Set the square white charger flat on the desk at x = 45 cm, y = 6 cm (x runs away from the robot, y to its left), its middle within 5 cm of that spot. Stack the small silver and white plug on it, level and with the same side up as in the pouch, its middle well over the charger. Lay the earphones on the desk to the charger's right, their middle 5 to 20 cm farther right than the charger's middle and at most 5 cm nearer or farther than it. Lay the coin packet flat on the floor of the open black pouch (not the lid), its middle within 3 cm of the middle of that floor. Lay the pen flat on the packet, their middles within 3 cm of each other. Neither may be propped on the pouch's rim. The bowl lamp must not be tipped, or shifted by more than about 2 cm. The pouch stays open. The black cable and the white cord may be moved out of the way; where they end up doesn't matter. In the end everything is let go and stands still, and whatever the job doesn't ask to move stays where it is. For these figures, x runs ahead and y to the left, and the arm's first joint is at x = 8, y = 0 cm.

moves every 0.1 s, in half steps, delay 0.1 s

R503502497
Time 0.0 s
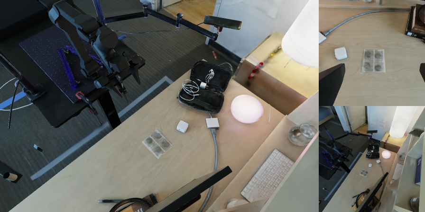C559 R478649360551567446428498430085

R512506491502494506500
R525514480502490512500
R536524471504484518500
R546534463505480519500
R554546456507476523500
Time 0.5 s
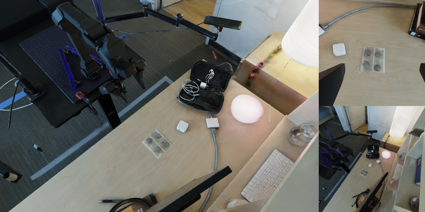C559 R485654355548574453436493423085

R561558452507472525500
R562572449508470527500
R561582447509468524500
R558592450511466524500
R553602454512466521500
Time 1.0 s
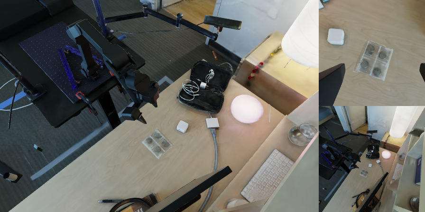C559 R499673342541587472461489409085

R547608459513468518500
R541608467513470517500
R533602473512472515500
R526592479511474511500
R518578487509478507500
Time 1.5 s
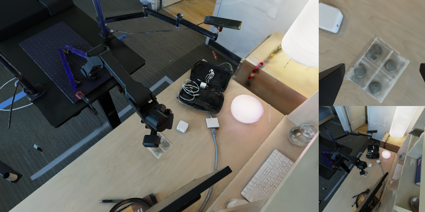C559 R508700335533594492487497401085

R514558491506486504500
R509534495503492503500
R504512499
hold
hold
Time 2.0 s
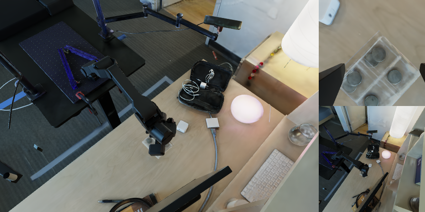C559 R509709334531595498494500400085

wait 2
R510506498
R518514497
R520516497
R520516497
R514510497
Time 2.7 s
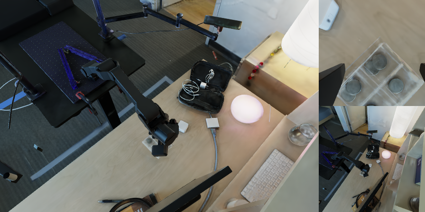C559 R513711334531595498495500400085

R510510498500500500494
R512512498502500499494
R514512497
R512512498
R507510497
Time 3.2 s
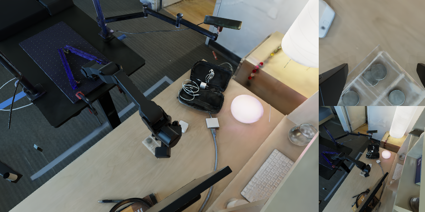C559 R516714333531595499495500400078

R508510499
R508510499
R506506498
R502506499
R499508498
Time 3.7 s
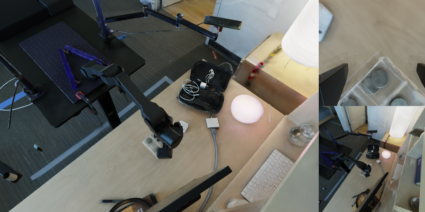C559 R517716334531595499495500400078

R499510498
R499510498
R500510500
R500510500
R500510500
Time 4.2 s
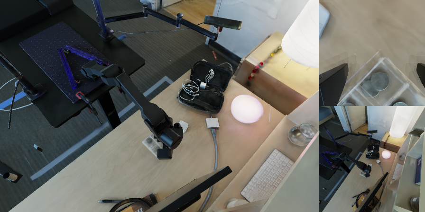C559 R517719333531595499495500400078

R500510500
R499508498
R500512500
R498508501
hold
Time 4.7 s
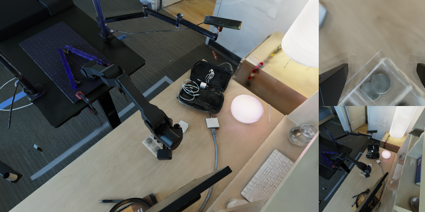C559 R517721334531595499495500400078

hold
hold
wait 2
R488500496
R477500496500502500500
R471502496498504501500
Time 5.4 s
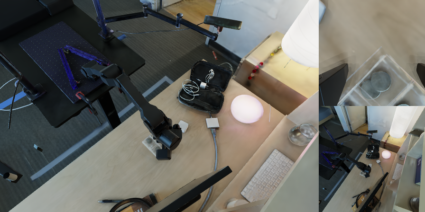C559 R515721333531595498494500400078

R478502498
R477500496
R474500493501504502500
R471500492
R472500493500504500500
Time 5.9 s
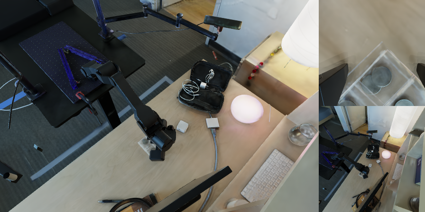C559 R508721332530595497491500400078

R470502494500504500500
R471502492
R469500492501504502500
R469500492500504500500
R483500494
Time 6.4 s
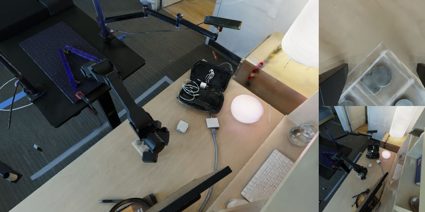C559 R501721330530595496488500401078

R483502494500502500500
R476500494501504502500
R470502494
R471500492500504500500
R471500492500504500500
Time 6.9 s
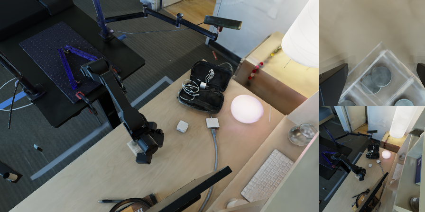C559 R495721328529595496485500401078

R469500492500504500500
R469500492500504500500
R472502493501504502500
R483500496
R483500494
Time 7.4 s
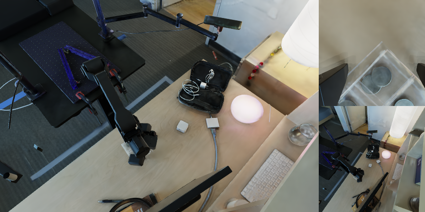C559 R489721326529596495481500402078

R476500494500502500500
R469500492
R469502492500504500500
R472500493
R471498492500504500500
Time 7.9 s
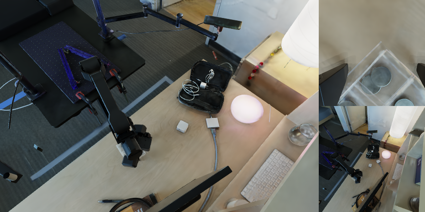C559 R483721325529596494479500402078

R469500492501504502500
R471500492501504502500
R482502496
R482502496
R475502497
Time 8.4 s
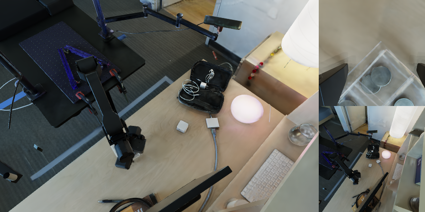C559 R477721323528596494477500403078

R470502494500502500500
R470500494
R472500493
R470500494501502502500
R469500492
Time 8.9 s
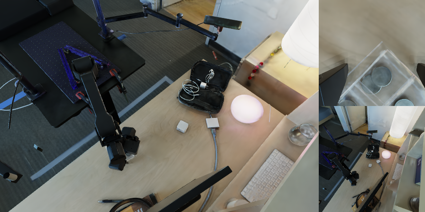C559 R470721321528596493475500403078

R470500494
R482500496
R482500496498502501500
R478500498
R471500496500502500500
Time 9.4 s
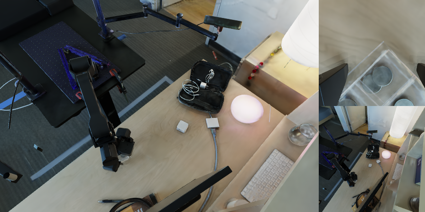C559 R464721320527596492474500403078

R470502494
R470502494501502502500
R469500492
R470500494501504502500
R470500494
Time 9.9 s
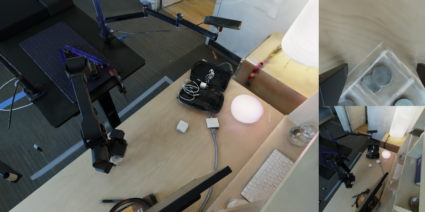C559 R456721319526596492472500404078

R482500496
R482500498500502500500
R478500498
R471502496500504500500
R470500494
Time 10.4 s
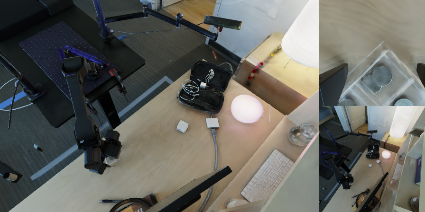C559 R451721318526596492470500405078

R470500494501504502500
R471500496501504502500
R470500494
R471500496500504500500
R482500498
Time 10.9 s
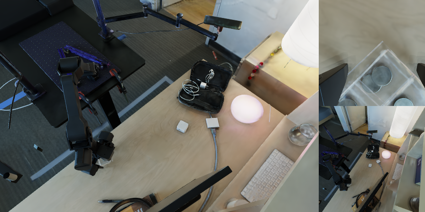C559 R443721316525596491467500406078

R482502498
R476502498500504500500
R468500495500506500500
R471500496501504502500
R473500495501504502500
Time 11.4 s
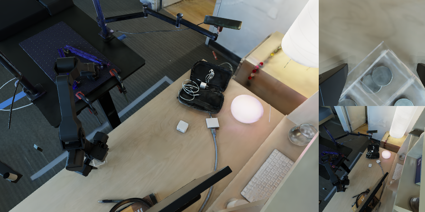C559 R437721315525596490463500407078

R475500497
R475500497500504500500
R480500497
R482500498
R487502500500502500500
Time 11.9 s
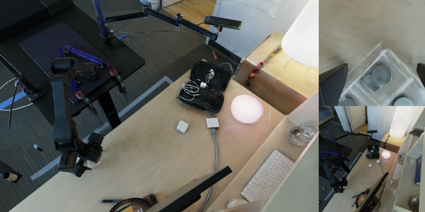C559 R432721315524597490461500408078

R497490499
R506478498
R509474496
R506478498500500500494
R502484499500500500494
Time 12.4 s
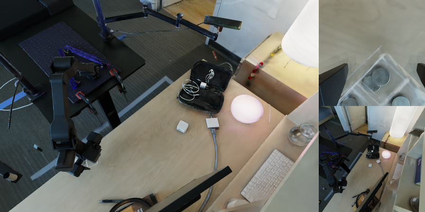C559 R433717314524596490461500408077

R500484500500500500491
R497484499
R500488500
R500494500
hold
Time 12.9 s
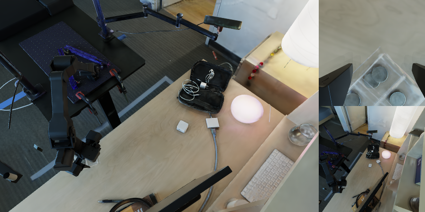C559 R432714314524596489461500408067

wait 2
R510500498
R536500499
R571496501500502500500
R607496505498504501500
R637494513496504500500
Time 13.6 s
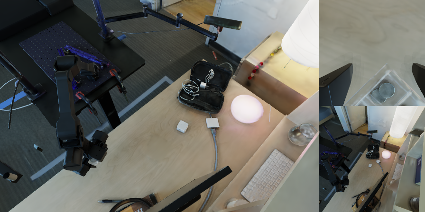C559 R445714314523597489460499408067

R661492525495504498500
R676492541496506495500
R684488559495506493500
R687490577497506493500
R682486592496506489500
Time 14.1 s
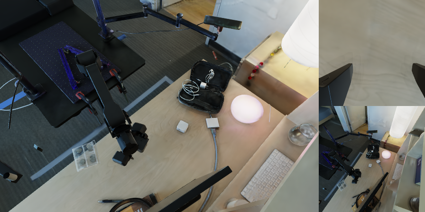C559 R489712326525595483456496410067

R668486606498506488500
R649488613500506487500
R626486609500504487500
R600488597500504487500
R571492576501502491500
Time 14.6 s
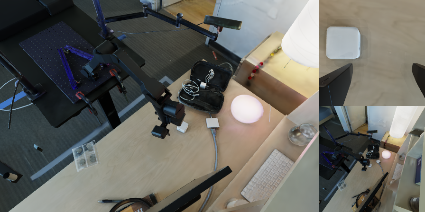C559 R524709353534592480452499412067

R541494547502502495500
R515498516
hold
hold
hold
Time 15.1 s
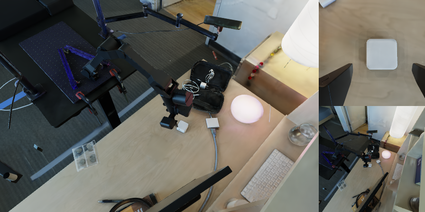C559 R529708358536591481451500413067

hold
R503510497
R507516495
R509522495
R509518495
R507516495
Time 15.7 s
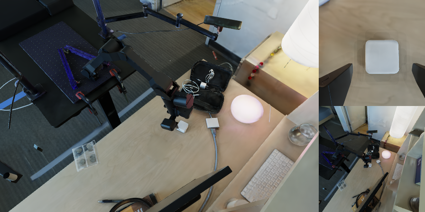C559 R531712358535592481451500413067

R505514496
R503512497
R503510497
R506512498
R506512498
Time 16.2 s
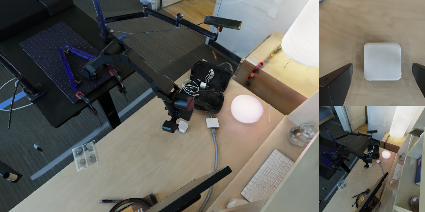C559 R532715357535592481451500413067

R503510497
R504508499
R504508499
R503508497
R503508497
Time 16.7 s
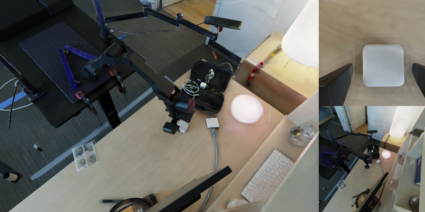C559 R533717356535592481451500413067

R504508499
R504508499
R504508499
R504508499
R504508499
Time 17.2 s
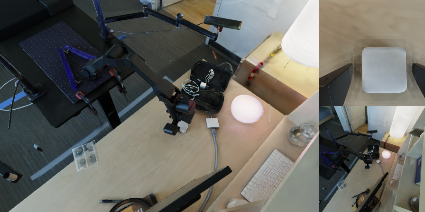C559 R533719356535592481451500413067

R503506497
hold
hold
hold
hold
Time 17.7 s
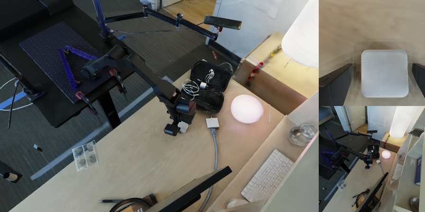C559 R534720356535592481451500413067

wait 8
R500500500499498498468
R500500500499500498468
R498500501500500500482
R498500501500500500494
R500502500500500500494
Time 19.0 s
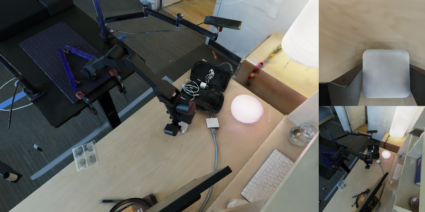C559 R534720356536591481452500412042

R500500500500500500494
R497488503500500500504
R491480505
R489472506
R493484505
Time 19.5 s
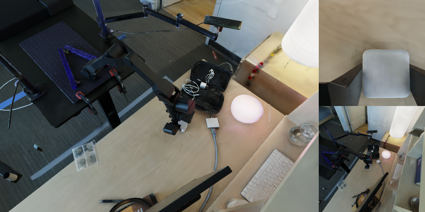C559 R533717356536591481452500412042

R496496501
hold
hold
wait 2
R496498500
R484496504
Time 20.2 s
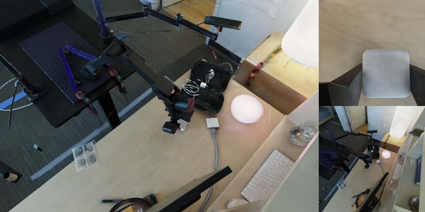C559 R532716357536591481452500412042

R466492511
R448492515
R434492523
R423494527
R415498534
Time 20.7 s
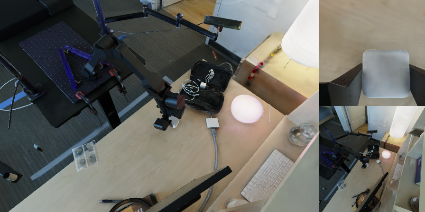C559 R518714361536591480451500413042

R412502538
R415504541
R420508537
R431510532
R449510528
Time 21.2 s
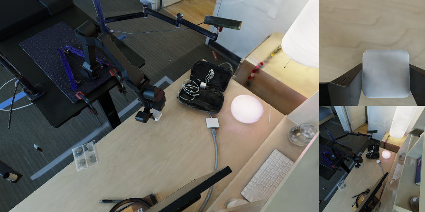C559 R498714370536591480451501413042

R468506518
R488502507
hold
hold
hold
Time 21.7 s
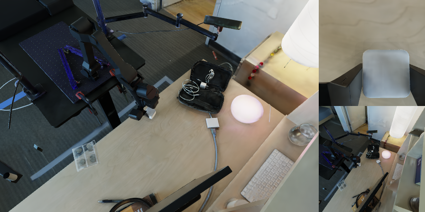C559 R494715372536591480451501413042

hold
R500512500
R500522500
R500528500
R500524500
R500518500
R500508500
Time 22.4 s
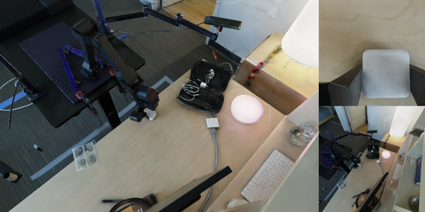C559 R494720372536591480451501413042

hold
R498502501499500503518
R498502501499500503518
R500500500500500500512
hold
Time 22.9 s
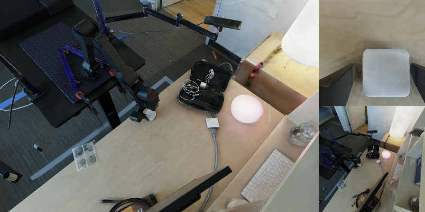C559 R494720372536591480451500413061

hold
hold
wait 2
R500488500
R500476500
R501470502
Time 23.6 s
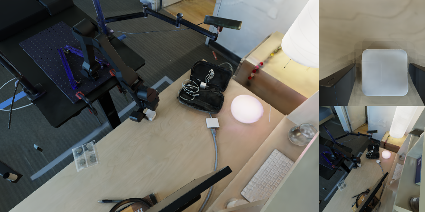C559 R494718372536591480451500413060

R500480500
R500480500500500500488
R500474500500500500488
R500476500500500500489
R501484502
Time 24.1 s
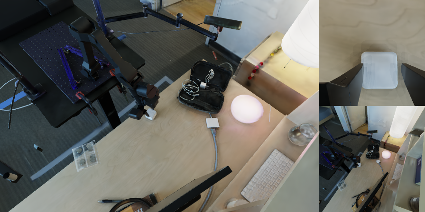C559 R494712372536591480451500413046

R500492500500500500495
R500496500500500500505
hold
hold
R504498500
R520494501
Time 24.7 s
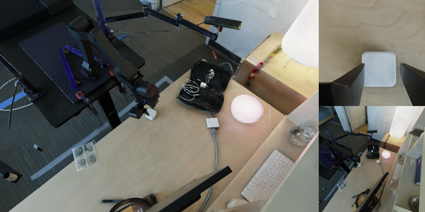C559 R494711372536591480451500413040

R542488503
R561486509
R580482515500498500500
R594478522
R604478533499496498500
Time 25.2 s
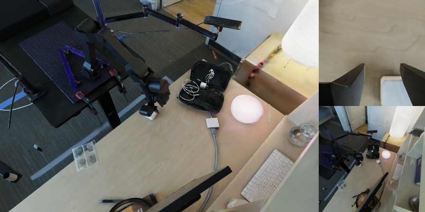C559 R511708375536591481453500412040

R611478546
R614480558
R612482571499498498500
R607486581
R600488591501496497500
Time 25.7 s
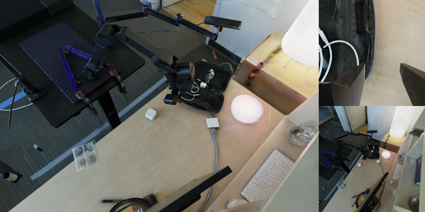C559 R539703390537591480455499411040

R589490595500496496500
R576492595
R562496592499500496500
R550498582501500497500
R537498571501498497500
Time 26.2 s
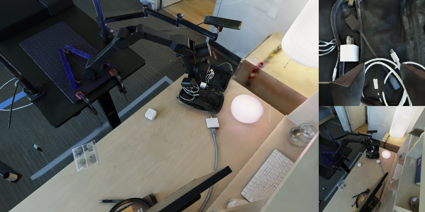C559 R557702413540589481457500410040

R525500550
R514502531
R504502511
hold
hold
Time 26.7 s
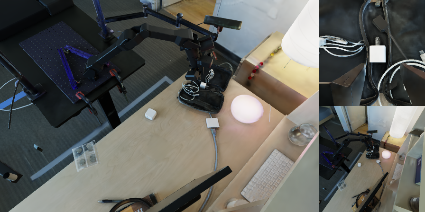C559 R560703420541589481458500409040

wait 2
R506510500
R510520498
R511524496
R509522496
R510520498
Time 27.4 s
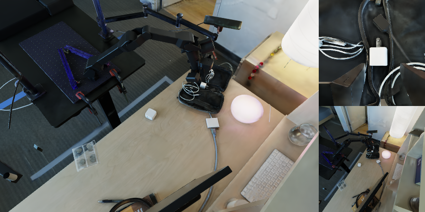C559 R562707420540589481457500410040

R510518498
R507514497
R506512498
R506512498
R507510497
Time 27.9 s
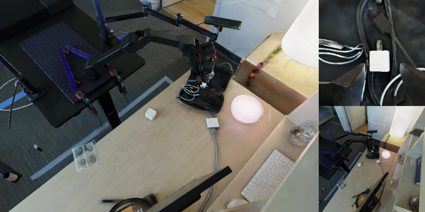C559 R563711419540589481457500410040

R506510498
R506508498
R504510499
R506508498
R504508499
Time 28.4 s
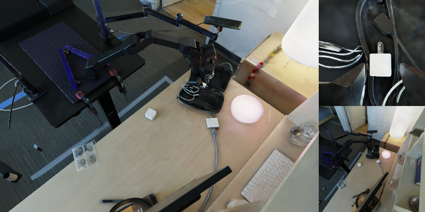C559 R565713419541589481457500410040

R506508498
R504508499
R504508499499502498500
R506508498
R506510498
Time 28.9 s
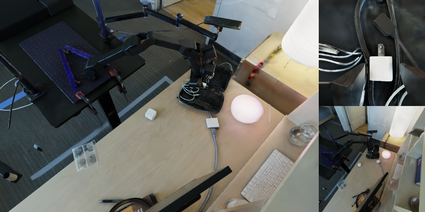C559 R566715418541589480457500410040

R504508499
R503506497
R502504499
hold
hold
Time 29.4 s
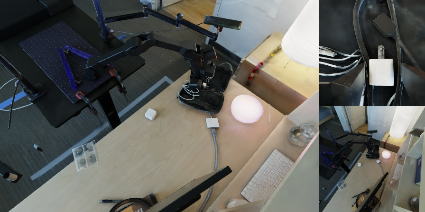C559 R566716418541589480456500410040

hold
R500502500501500502478
R500500500500500500478
R500500500500500500489
R499502498500500500492
R503498501500500500492
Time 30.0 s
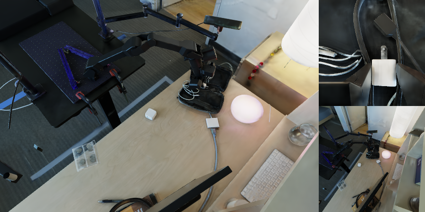C559 R566717418541589480456500410026

R500502500500500500492
R495488504
R489478504
R488474507
R487472505
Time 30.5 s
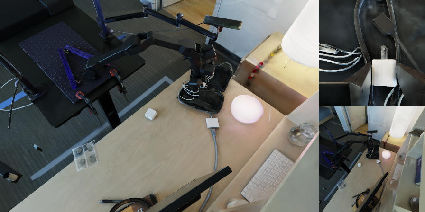C559 R565713418541589480457500410026

R486472507
R487474505
R488474507
R487476505
R488474507
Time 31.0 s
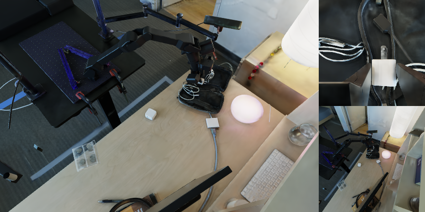C559 R562707420541589480457500410026

R488474507
R488474507
R487472505
R491482504
R496494501
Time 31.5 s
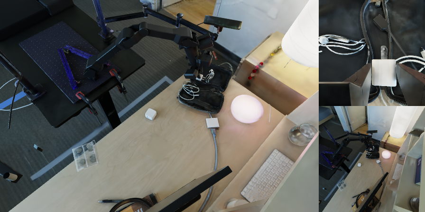C559 R559700421541589480457500410026

hold
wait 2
R498500494
R493498481
R481496462498502501490
R469494441497504503490
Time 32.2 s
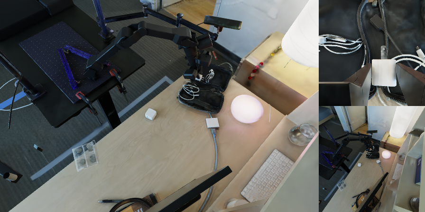C559 R557700418541589480456500410026

R459494426496504501490
R445496416496504501490
R433498412496506501490
R419502411494506502490
R409504410495506504490
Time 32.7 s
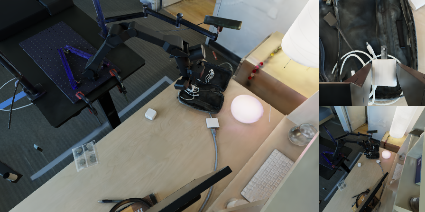C559 R542699397538589475451496413025

R398508416495506504490
R392510423494506502490
R388516435494506502490
R388520446495506504490
R392522457495506504490
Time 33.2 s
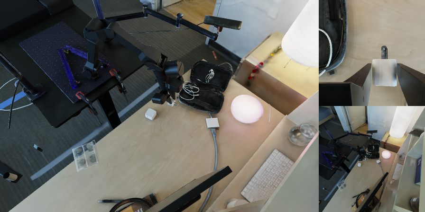C559 R515702379534589469447491416025

R401522471497504503490
R414518477496504501490
R428518484
R448514492498502501490
R471508496
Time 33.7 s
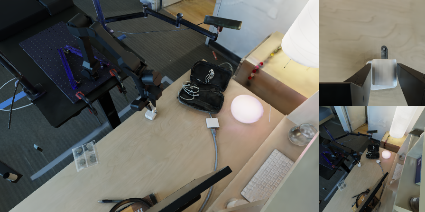C559 R495706373532589466444488418025

R489502500
hold
hold
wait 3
R502512499
R500522500
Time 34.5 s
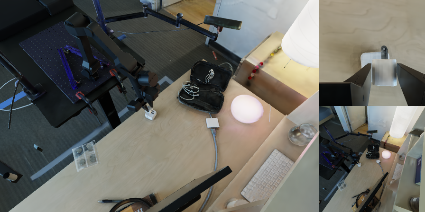C559 R493706373532588466444488418025

R500528500
R500524500
R500518500
R500508500
hold
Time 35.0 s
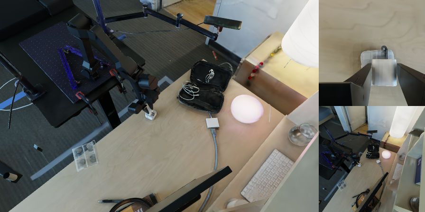C559 R493711373532588466444488418025

R500500500500500500519
R500502500500500500519
R500500500500500500514
hold
hold
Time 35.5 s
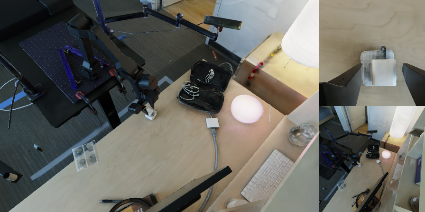C559 R493711373532588466444488418043

hold
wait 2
R500488500
R500476500
R500470500
R500474500
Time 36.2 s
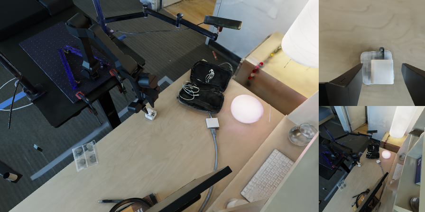C559 R493708373532588466444488418043

R500478500500500500506
R498482501500500500506
R498484501500500500510
R500482500500500500506
R500490500500500500505
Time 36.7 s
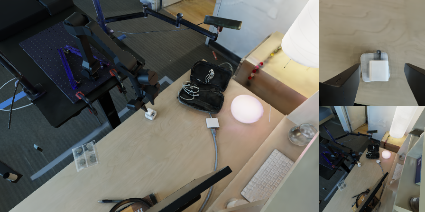C559 R493703373532588466444488418054

R500496500
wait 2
R507500502500498500500
R531496510500488500500
R564490517502474499500
R596488528501460497500
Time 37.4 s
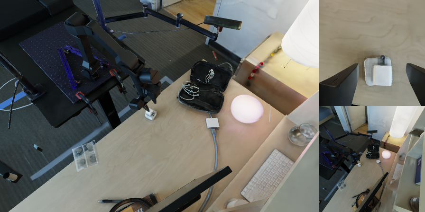C559 R500702375535588469451489414054

R618488541500450496500
R634490556500444494500
R644492572499438492500
R646496586500432489500
R642500600500432489500
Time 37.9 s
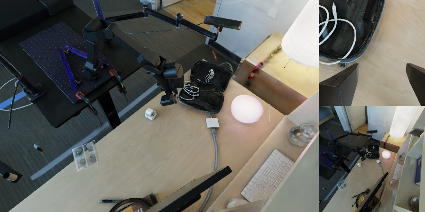C559 R533700390551586492499492400054

R631504611498432488500
R618508616497434486500
R599512615499440485500
R580514605499448485500
R560514593500456487500
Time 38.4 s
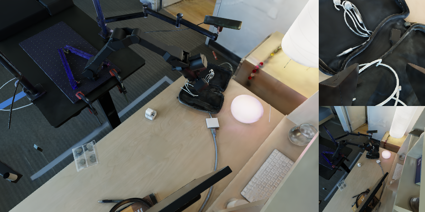C559 R561704418557579522550488414054

R541512570499468492500
R522506543500480494500
R508504516499492498500
hold
hold
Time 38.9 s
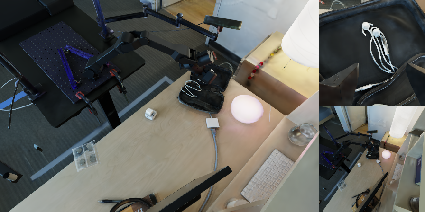C559 R566705428556577531562486423054

hold
hold
R507510502498498501500
R515518505496498500500
R517518511494496500500
R515518511494496502500
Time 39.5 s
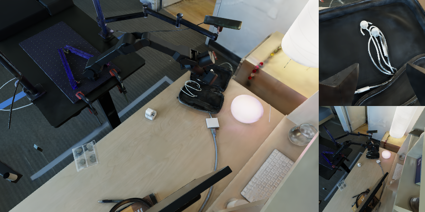C559 R569708428555578530563484424054

R514516508494496502500
R513514506
R510512505496496500500
R508510505
R508508504
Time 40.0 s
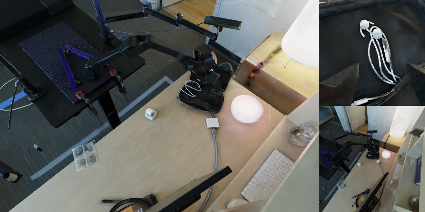C559 R571712430554579529566482427054

R508508505
R508508505
R508508504
R507506502
R505506502
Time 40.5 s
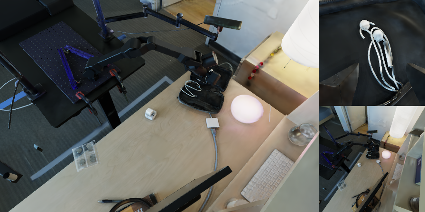C559 R573714431554579529566482427054

R505506502
R505504502
R505506502
R506506504
R508504504
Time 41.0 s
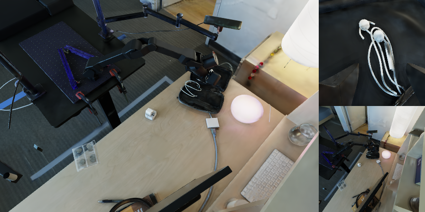C559 R574716431554579529566482427054

R507504502
R505504502
R505506502
R505504502
hold
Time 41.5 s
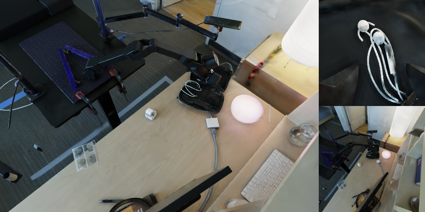C559 R575718432554579529566482427054

hold
hold
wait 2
R499500498500500500466
R499500498500500500466
R500500500500500500479
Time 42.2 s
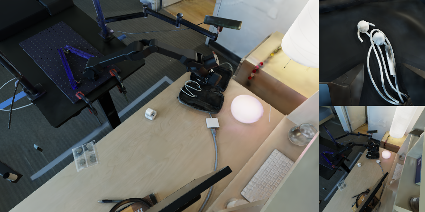C559 R575718432554579529566482427025

R500500500500500500495
R500500500500500500495
R500500500500500500495
R493490498500500500505
R487482494
R482478492
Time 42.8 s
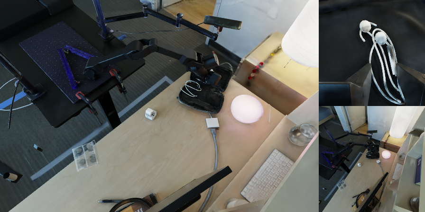C559 R574716432554579529566482427025

R483476489
R482476492
R482476492
R482478492
R486478490
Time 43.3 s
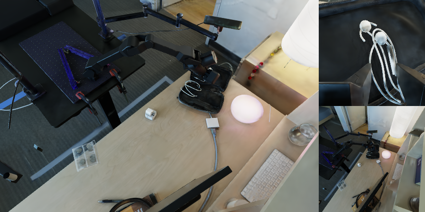C559 R570710429554579529566482427025

R485478493
R482478492
R483478489
R484476491
R482478492
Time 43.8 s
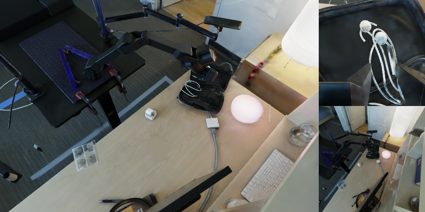C559 R566704427554579529566482427025

R485482493
R492492496
hold
hold
hold
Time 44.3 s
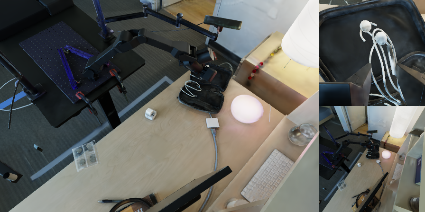C559 R564702426554579529566482427025

R499500492500502500500
R492500467499512503500
R480498435499524503500
R465500400500536504500
R449502376500546504500
R432500359501554504500
R411504350501560504500
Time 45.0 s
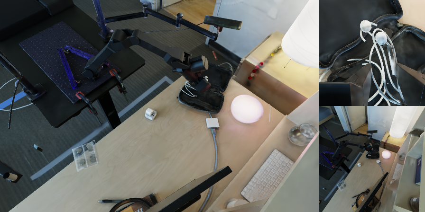C559 R554701401558581510540483410025

R391504347501566504500
R371508350501572502500
R354510361501574502500
R342512376500574500500
R334516394501572497500
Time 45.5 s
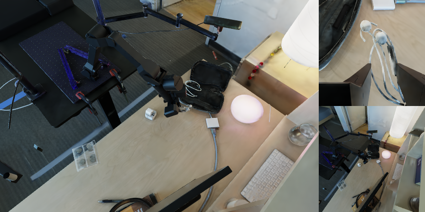C559 R521702365551582475481483403025

R334518417500568496500
R339518436499564496500
R353518455499558496500
R369518470499552496500
R392516481499542496500
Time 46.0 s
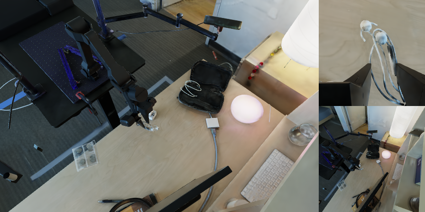C559 R483706350533580451433483428025

R422510491497530499500
R454506496497518499500
R480504499500508500500
R496500500
hold
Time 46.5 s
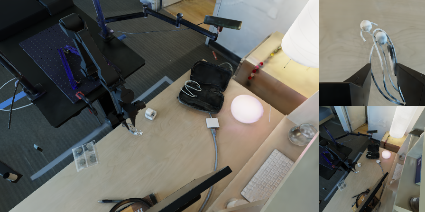C559 R472707349526579445423482439025

hold
hold
R500514500
R500524500
R500532500
R500530500
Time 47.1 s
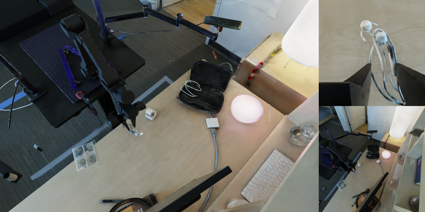C559 R473711349526579445423482439025

R500522500
R500522500
R500528500
R500530500
R498528501
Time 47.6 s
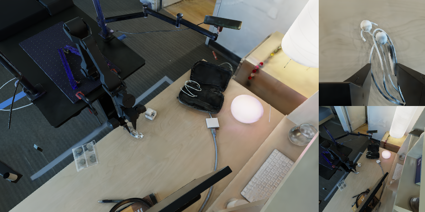C559 R473717349526579445423482439025

R500520500
R500510500
hold
R498502501500500500522
R498502501500500500523
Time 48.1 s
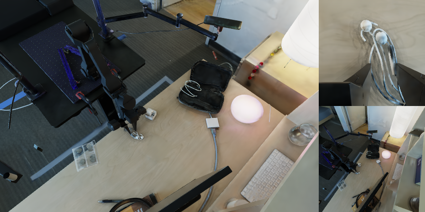C559 R473719348526579445423482439033

R501502502500500500515
R500500500
hold
hold
hold
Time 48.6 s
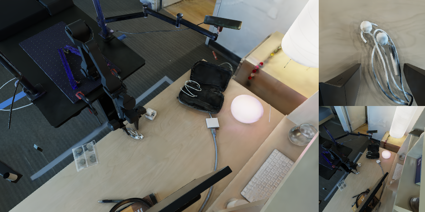C559 R473720349526579445423483439048

hold
R500488500
R501476502
R500468500
R500470500
R500470500
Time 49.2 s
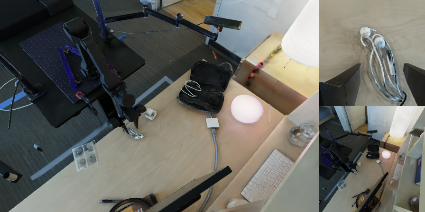C559 R472715349526579445423483439048

R501478497
R500480500
R500478500
R500482500
R499494498
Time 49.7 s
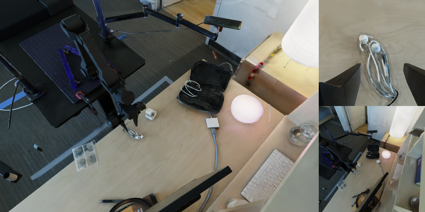C559 R472710349526579445423483439048

hold
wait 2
R499498496501502497500
R490502491502508493500
R479504484503518486500
R469508480507528478500
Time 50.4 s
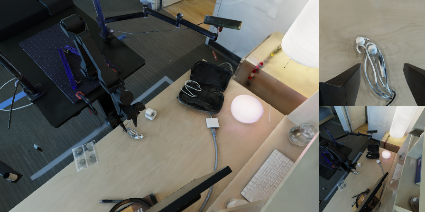C559 R471710347526579444419487443048

R460510472510536470500
R451510467510544464500
R442508466511550460500
R434510467511552455500
R426510468511554451500
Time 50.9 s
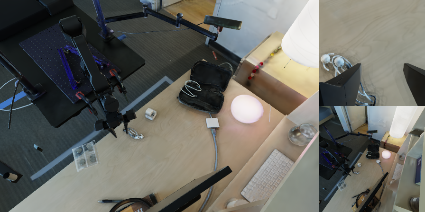C559 R458712339527575440404518480048

R423508471511556449500
R420504475509558450500
R419504479508558448500
R419504483506554448500
R421500489504552449500
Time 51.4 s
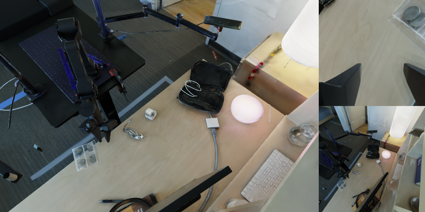C559 R438713333526568431424558529048

R425498494503548452500
R431496498502544454500
R439498502502538459500
R446500505500532466500
R459498505500526472500
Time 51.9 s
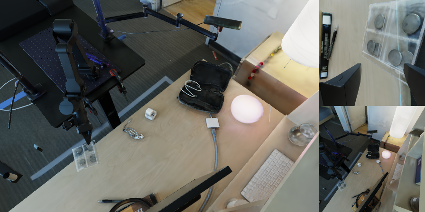C559 R421713332521560423466578552048

R470498505501518480500
R482500504500510487500
R493498503498504494500
hold
hold
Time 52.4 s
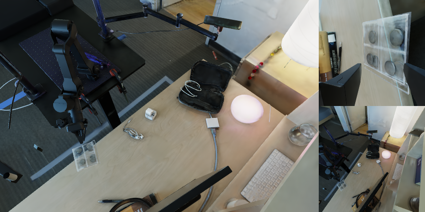C559 R417712333520558421478581554048

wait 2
R500510500
R501520502
R501524502
R498520501
R498518501
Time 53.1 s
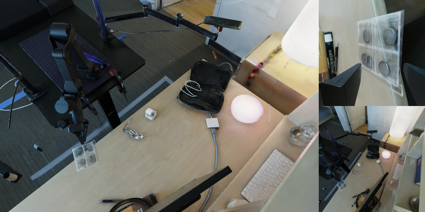C559 R417716333520558421478581554048

R501516502
R501516502
R501514502502502499500
R500510500
R501508497
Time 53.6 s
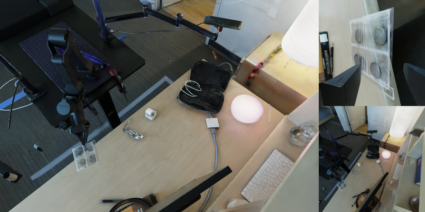C559 R418720334520558421478581554048

R500508496
R502506493
R502506495
R500504496
R502504495
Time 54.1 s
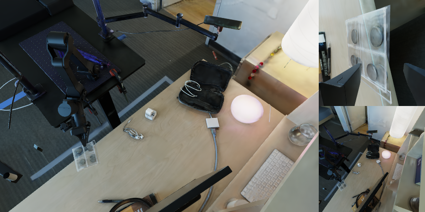C559 R418721333520558421478581554048

R504504492
R503502490
R500502489
R501504491
R504504492
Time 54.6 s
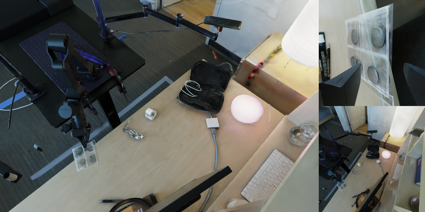C559 R419722331520558421478581555048

R504504492
R502502495
hold
hold
hold
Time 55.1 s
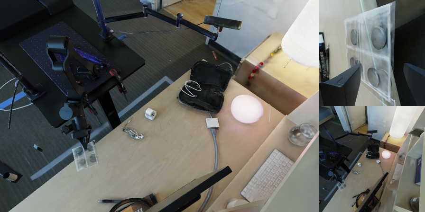C559 R419723330520558421478581555048

R500500500498500501495
R500500500498500501495
R500500500500500500490
R500500500502500499490
R500500500500500500495
R499500498498500501490
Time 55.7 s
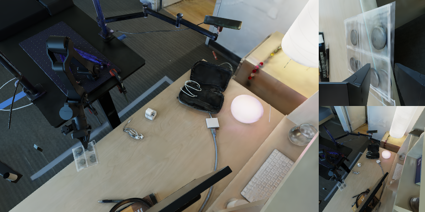C559 R419723330520558421478581554032

R500502500500500500490
R500500500500500500490
R501500502500500500491
R500500500500500500490
R500502500500500500491
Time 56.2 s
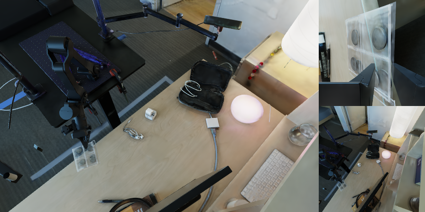C559 R419722330520557421478582553016

R501502502502500499492
R501502502502500499495
R500502500500500500495
R501490497500500500505
R502478495
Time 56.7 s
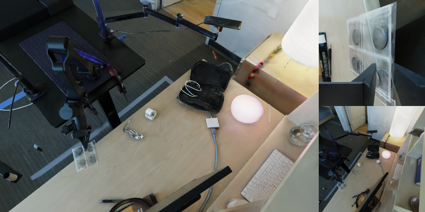C559 R419722329520557420478582553015

R503472490
R505470490
R505468490
R502468489498500501505
R502468489
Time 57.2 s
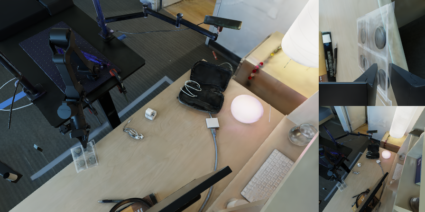C559 R420716328520558421478581555011

R504466488497500499505
R504478492
R502478493500500500505
R502474493
R504466492498500501505
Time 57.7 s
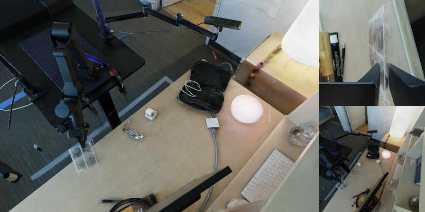C559 R421710326520559422479581555006

R504470492
R502468495497500499505
R501466497
R501466497
R501478497
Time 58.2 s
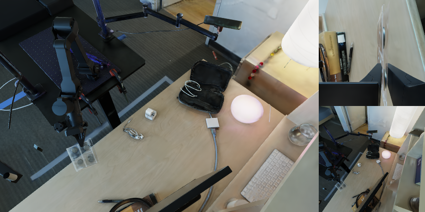C559 R421703325519558421478581555004

R501490497
R499496498
R499494498
R501494497
R501496497
R501494497
hold
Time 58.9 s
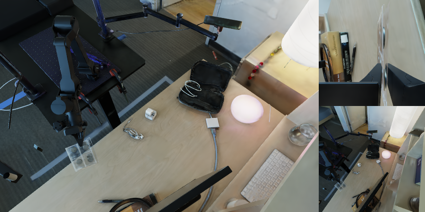C559 R421702325520558421478581554004

hold
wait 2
R506500498
R519498495500496500500
R539498490503492501500
R560494484503488501500
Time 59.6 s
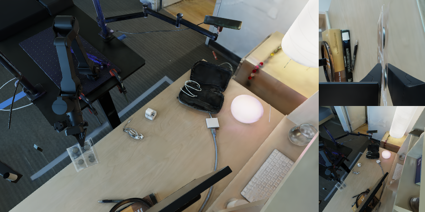C559 R425701324522558422477581553004

R581494482504484499500
R603492483504482499500
R624490488504478500500
R642488496504476500500
R657490509504474500500
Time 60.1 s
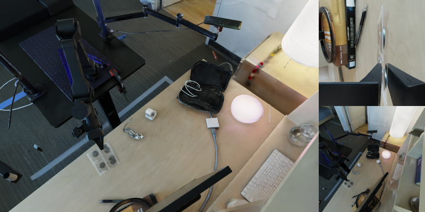C559 R452699320535561429467579551004

R671488523504472500500
R680486541505470502500
R688486562504470500500
R692488584503468501500
R689488606503468501500
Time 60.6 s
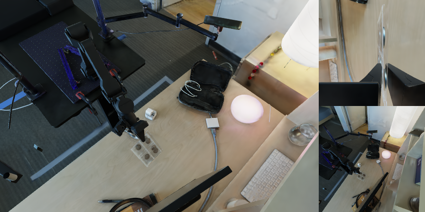C559 R498696333552563442454577544004

R682486626503468503500
R673486647501468504500
R657486661501470502500
R638488673501470502500
R619488680501472502500
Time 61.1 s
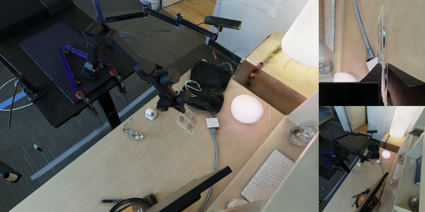C559 R540693371564565459442576529004

R598490681500472500500
R579492677500474500500
R561494667500478500500
R544492652498480501500
R530494630498484501500
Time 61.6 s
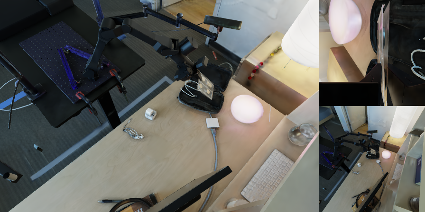C559 R559691414571565474437576515004

R520496604500486500500
R511496575500490500500
R506498545
R502500516
hold
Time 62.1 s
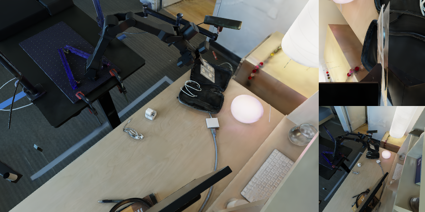C559 R561690431573565479435576509004

hold
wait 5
R505512507
R509520512
R510524515
R512522515
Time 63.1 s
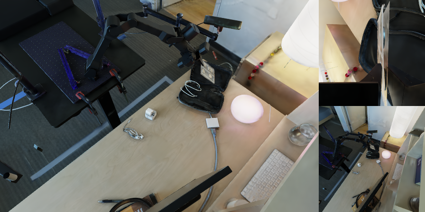C559 R562693432573565479435576509004

R511522513
R512524515
R509520514
R509520512
R509522512
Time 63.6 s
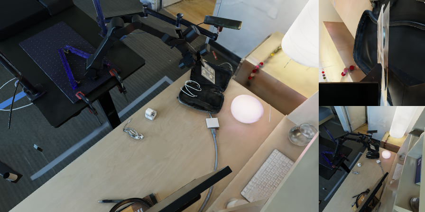C559 R565699436573565479435576509004

R508526510
R507524508
R503524507501500504500
R499528503503500507500
R498532501503500507500
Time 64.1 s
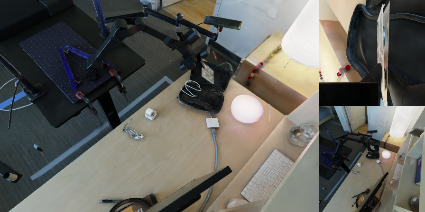C559 R566704437572566478435575510004

R496536501502500510500
R494542502500500513500
R494530502501500508507
R494534500502498510500
R496542500500498513500
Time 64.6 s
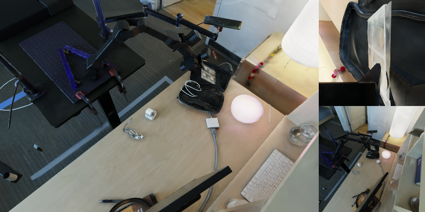C559 R567708438570569479432572511007

R498542501500500513507
R496534500501500508514
R493526498500500506511
R493516498500500504505
R502496499
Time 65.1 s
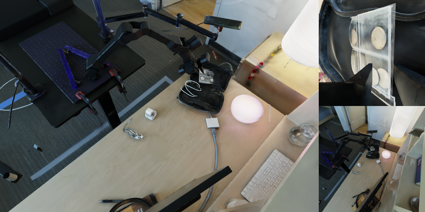C559 R565715437564574480426567511020

hold
hold
hold
R494490500
R488480502
R487474500500500500508
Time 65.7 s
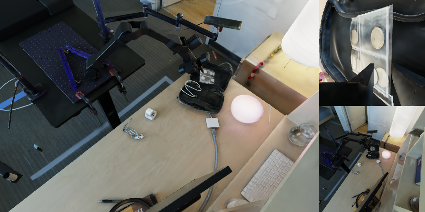C559 R564713438565574480427567511019

R488474496500500500508
R488478492500500500510
R489478489500500500505
R492478490500500500508
R491478488500500500506
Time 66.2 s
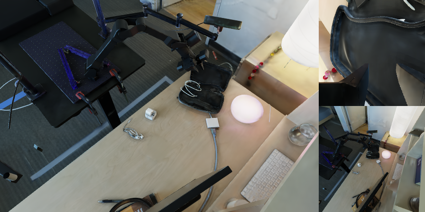C559 R562707436565573480427568511032

R492476490500500500508
R491476488499500503506
R489476489498500501508
R491476488500500500506
R491478488500500500508
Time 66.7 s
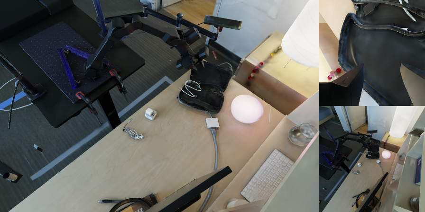C559 R560701434565573480427567511044

R492476490500500500506
R495486493
R497494499
R500500500
hold
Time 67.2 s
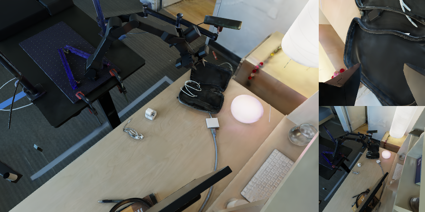C559 R559697432565573480427567511048

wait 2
R499502492
R501502468495500504500
R505504434491502505500
R504504402488502507500
R500506374485504510500
R492508347482504513500
R481508324478504515500
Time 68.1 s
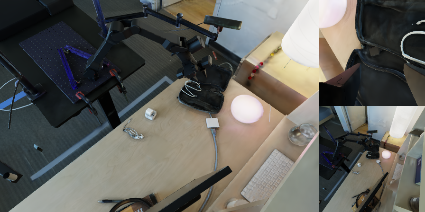C559 R559699406559575471422563506048

R467508305477504517500
R450510292478504521500
R427512282479504525500
R405510281480504527500
R385512285483504528500
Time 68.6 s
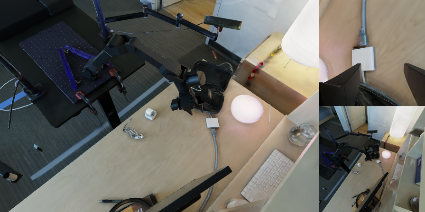C559 R544702354543579456412547498048

R366510290485504527500
R347512303487502528500
R334512319489502528500
R324512340492502529500
R324512361493502528500
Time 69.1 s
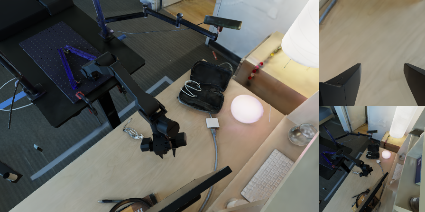C559 R505705306523582447403525497048

R326512384497500525500
R333510402498500522500
R345508422499500520500
R365504442500500517500
R391506460500500513500
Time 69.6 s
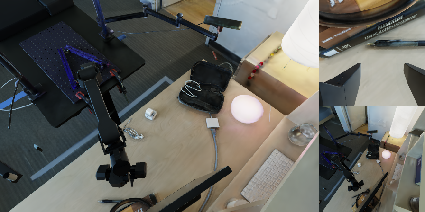C559 R465707282508584446400507497048

R419506473501500508500
R453504483
R483500494
hold
hold
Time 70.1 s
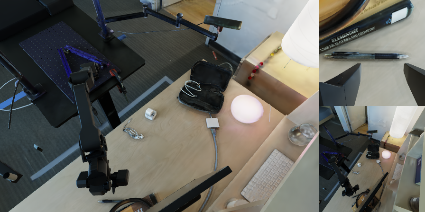C559 R454708279505585447400504496048

hold
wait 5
R501506491494502502500
R502514482490502502500
R505516479489502500500
R506516483491502499500
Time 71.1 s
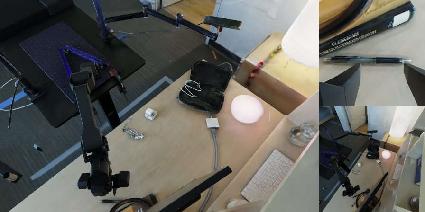C559 R455710276505582443400504496048

R504514483492502501500
R501512485492502501500
R501510487494502500500
R504510488494500500500
R502510489494500500500
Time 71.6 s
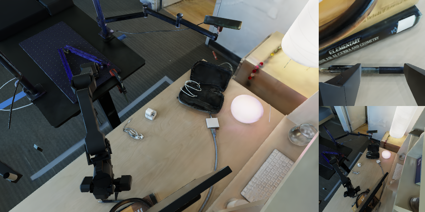C559 R456713273504578438400503498048

R501508491
R501506491496502500500
R502506495
R502504495
R502508495498500501500
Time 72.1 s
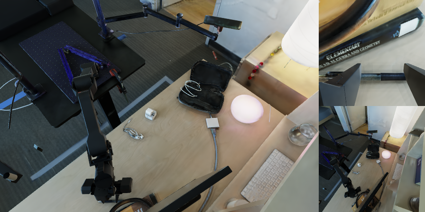C559 R456715271504576435400504498048

R500506494
R500506496
R499506498
R499506498
R500508500
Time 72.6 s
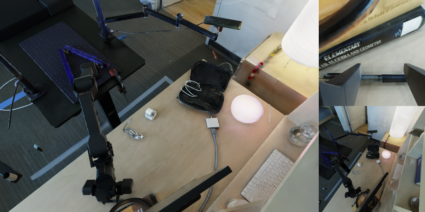C559 R456717270504576435400504498048

R502510499
R500510500
R500508500
R497508499
R500506500
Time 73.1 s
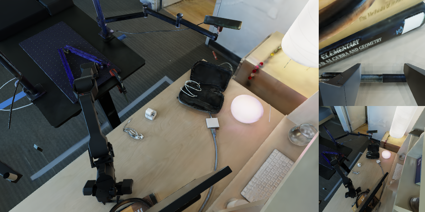C559 R456719270504575435400504498048

R500504500
hold
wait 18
R498502511499504498500
R494504524499508498500
R496504529500508500500
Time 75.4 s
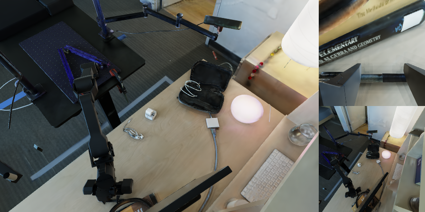C559 R456719272503575434400504501048

R495506532500506500500
R494506530500506500500
R496504529500508500500
R495504532502508499500
R493506533502508499500
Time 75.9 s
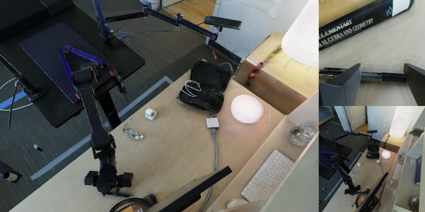C559 R455719279498575433400504507048

R497506520
R496504518502508499500
R495506526502510499500
R494506530502512499500
R495506527502510499500
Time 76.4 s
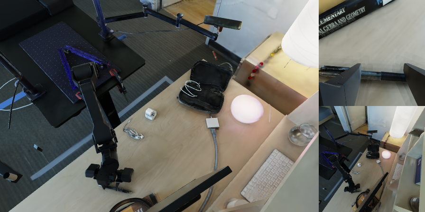C559 R454719285494575434401504514048

R495506526502510499500
R497506520500508500500
R496494512
R498482505
R499474503503500501491
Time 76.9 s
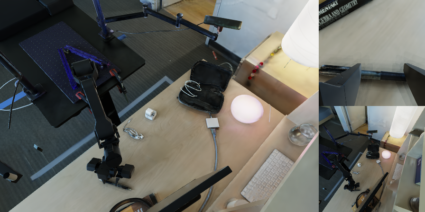C559 R453718289490575435402503519048

R500470500500500500491
R500476500500500500487
R501482502
R501482502500498500488
R500484500
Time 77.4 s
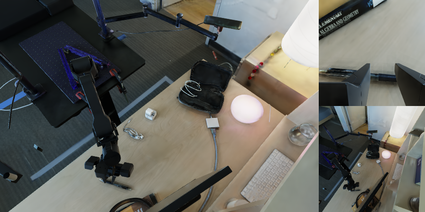C559 R453712289490575435402503519029

R502490499
hold
hold
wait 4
R499502498503494503500
R499504496507488506500
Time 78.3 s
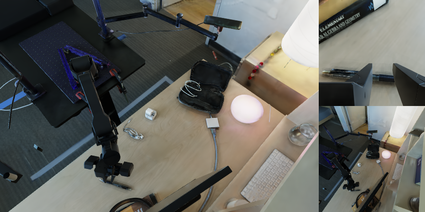C559 R453711289490576435402503518023

R500504496510480509500
R503508497512474510500
R503508497513468512500
R501508497514462514500
R501508497516458515500
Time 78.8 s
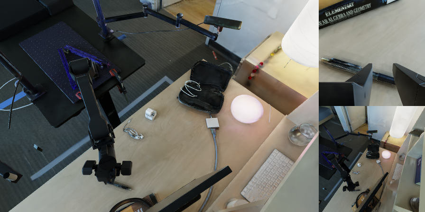C559 R453713288499582442400494493023

R501508497516456513500
R503506501515452511500
R501506502515450511500
R501504504514448510500
R500502506511446507500
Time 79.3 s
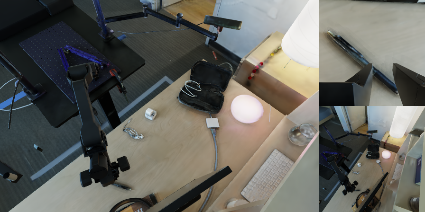C559 R454714289513589457413489452023

R500498506508446504500
R501498508507448502500
R501496508504450500500
R499492509504454499500
R499492509501456497500
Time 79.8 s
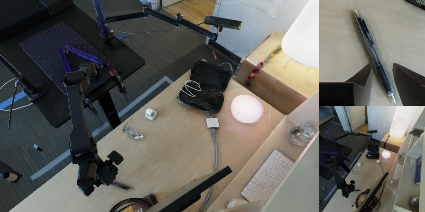C559 R454713291529591472443493418023

R499490509500460496500
R499492509498466494500
R501492508498472494500
R500494504499478496500
R499492503497482497500
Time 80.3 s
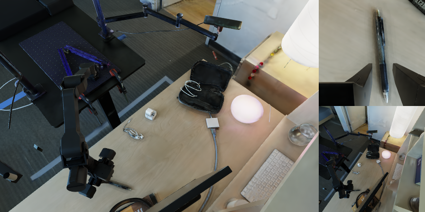C559 R454711293541589481467495406023

R499496503499490498500
hold
hold
hold
hold
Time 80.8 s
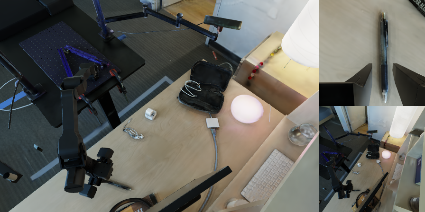C559 R454710293543589483471495404023

hold
R503508497
R505516492
R505518490
R505516492
R506514493
R504512494
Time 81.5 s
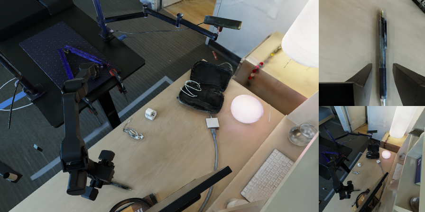C559 R455714291543589483471495404023

R502510495
R502510495
R505510496
R504510499
R504508499
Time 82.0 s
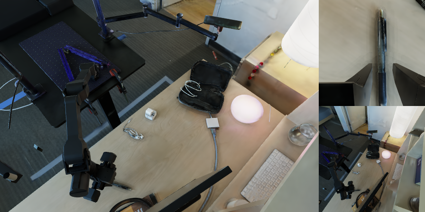C559 R456717290543589483471495404023

R501508497
R503510497
R503508497
R503508497
R506506498
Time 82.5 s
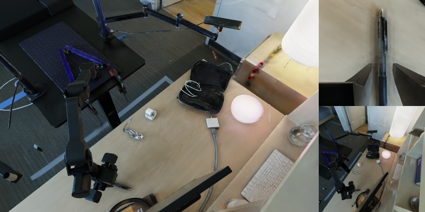C559 R457719290543589483471495404023

R504508499
R504508499
R503510497
R501506497
hold
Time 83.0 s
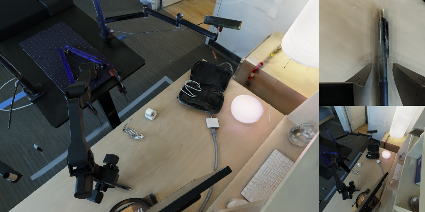C559 R458721289543589483471495404023

hold
hold
hold
R498500501500498500482
R498502501500498500482
R500500500500500500492
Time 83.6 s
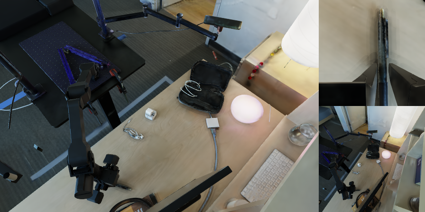C559 R458721289543589483472495404007

hold
hold
hold
R494490502
R489478506
R488474507
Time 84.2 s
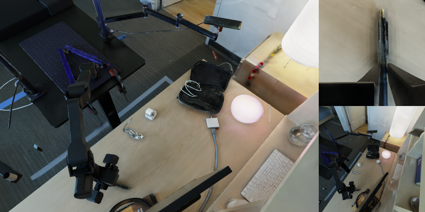C559 R457719290543589483471496404007

R493484503
R496496501
hold
hold
R510498503
R535496508500498500500
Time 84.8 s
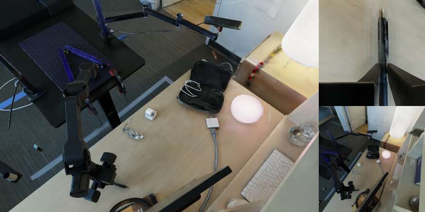C559 R456717290543589483472496404007

R573494518498494501500
R609492529500492500500
R638490544500492500500
R662484561500490500500
R681484584500488500500
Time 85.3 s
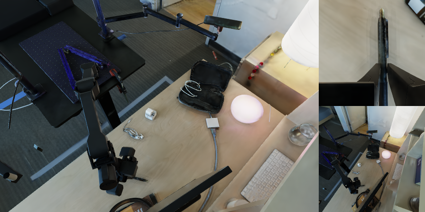C559 R484715299543589485478495403007

R694480607499486498500
R701478632499486496500
R700476658499486496500
R692476680500486496500
R678470700502486493500
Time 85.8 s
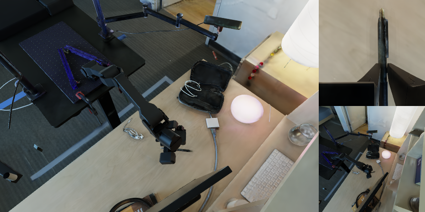C559 R534710334546588490491493401007

R658470716503484490500
R639470728502484489500
R614472730505486490500
R588472730505488490500
R564472715507488491500
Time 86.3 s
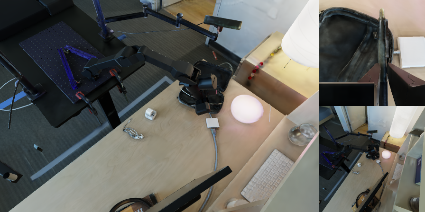C559 R566702391554584498504495400007

R544474697507490491500
R528476671505492492500
R517482641506492493500
R508488602505494496500
R504490556
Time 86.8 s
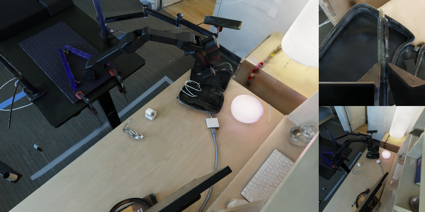C559 R573697431559581507512500401007

R501496521
hold
hold
hold
hold
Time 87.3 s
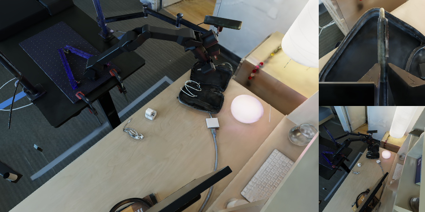C559 R574697434559581507512500401007

R502514499
R504524500
R506530500
R507530502
R507530502
R507528502
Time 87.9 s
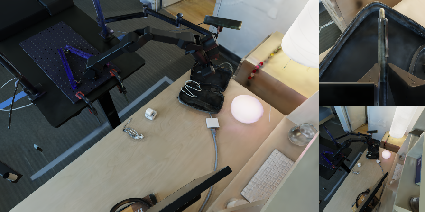C559 R575704434559581507512500401007

R506530500
R506530500
R506530500
R504528500
R505526502
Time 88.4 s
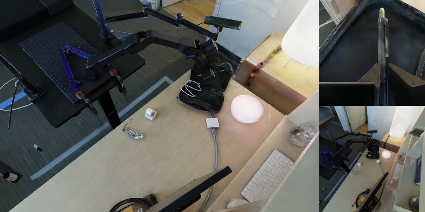C559 R576711434559581507512500401007

R504522500
R504520500
R504518500
R503516501
R504514500
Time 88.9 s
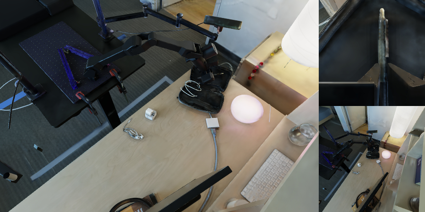C559 R577715434559580507512500401007

R503514501
R500510500
R498506501
R498504501500500500519
R498504501500500500519
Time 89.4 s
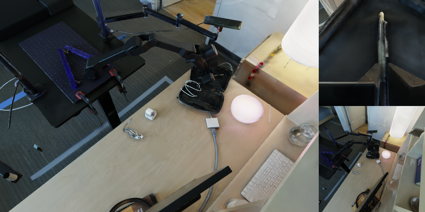C559 R577717434559580507512500401013

R498502501500500500513
hold
hold
hold
hold
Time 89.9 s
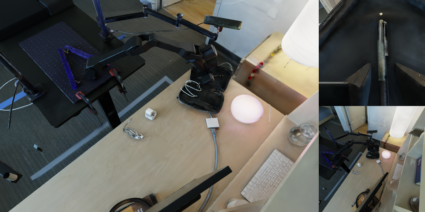C559 R577717434559580507511500401026

hold
R494490500
R485482499
R482476496
R482476498
R489486498
R496496500
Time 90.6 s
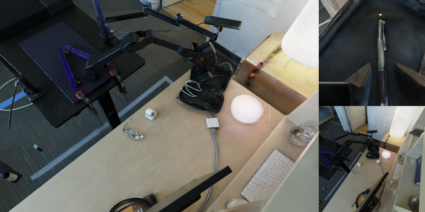C559 R574712434559580507511500401026

R500500500
hold
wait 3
R494490500
R485484499
R480478499
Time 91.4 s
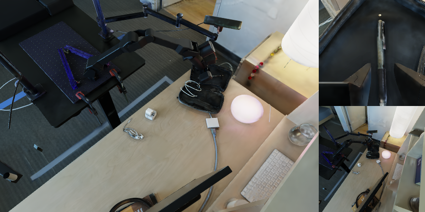C559 R572711434559580506511500401026

R480476499
R480478497
R486486497
R489486498
R484482497
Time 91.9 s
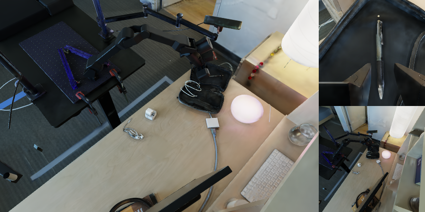C559 R569706433559580506511500401026

R480478499
R480478499
R480478497
R487486499
R496494500
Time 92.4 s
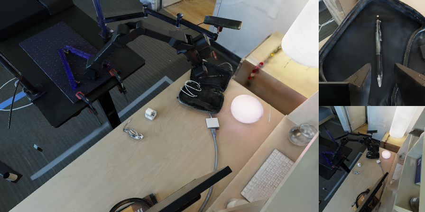C559 R565700433560580506511500401026

hold
hold
hold
hold
hold
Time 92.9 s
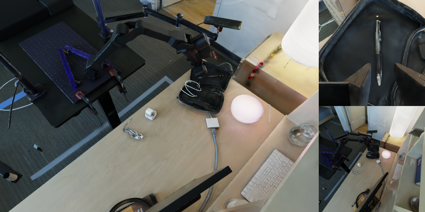C559 R565700433559580506511500401026

hold
hold
hold
hold
hold
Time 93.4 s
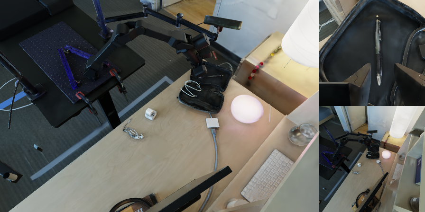C559 R565700432559580506511500401026

hold
hold
hold
hold
hold
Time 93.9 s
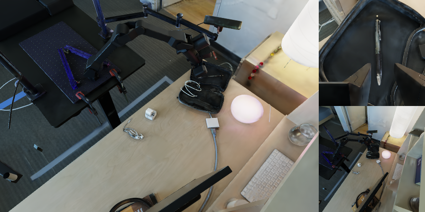C559 R565700432559580506511500401026

done
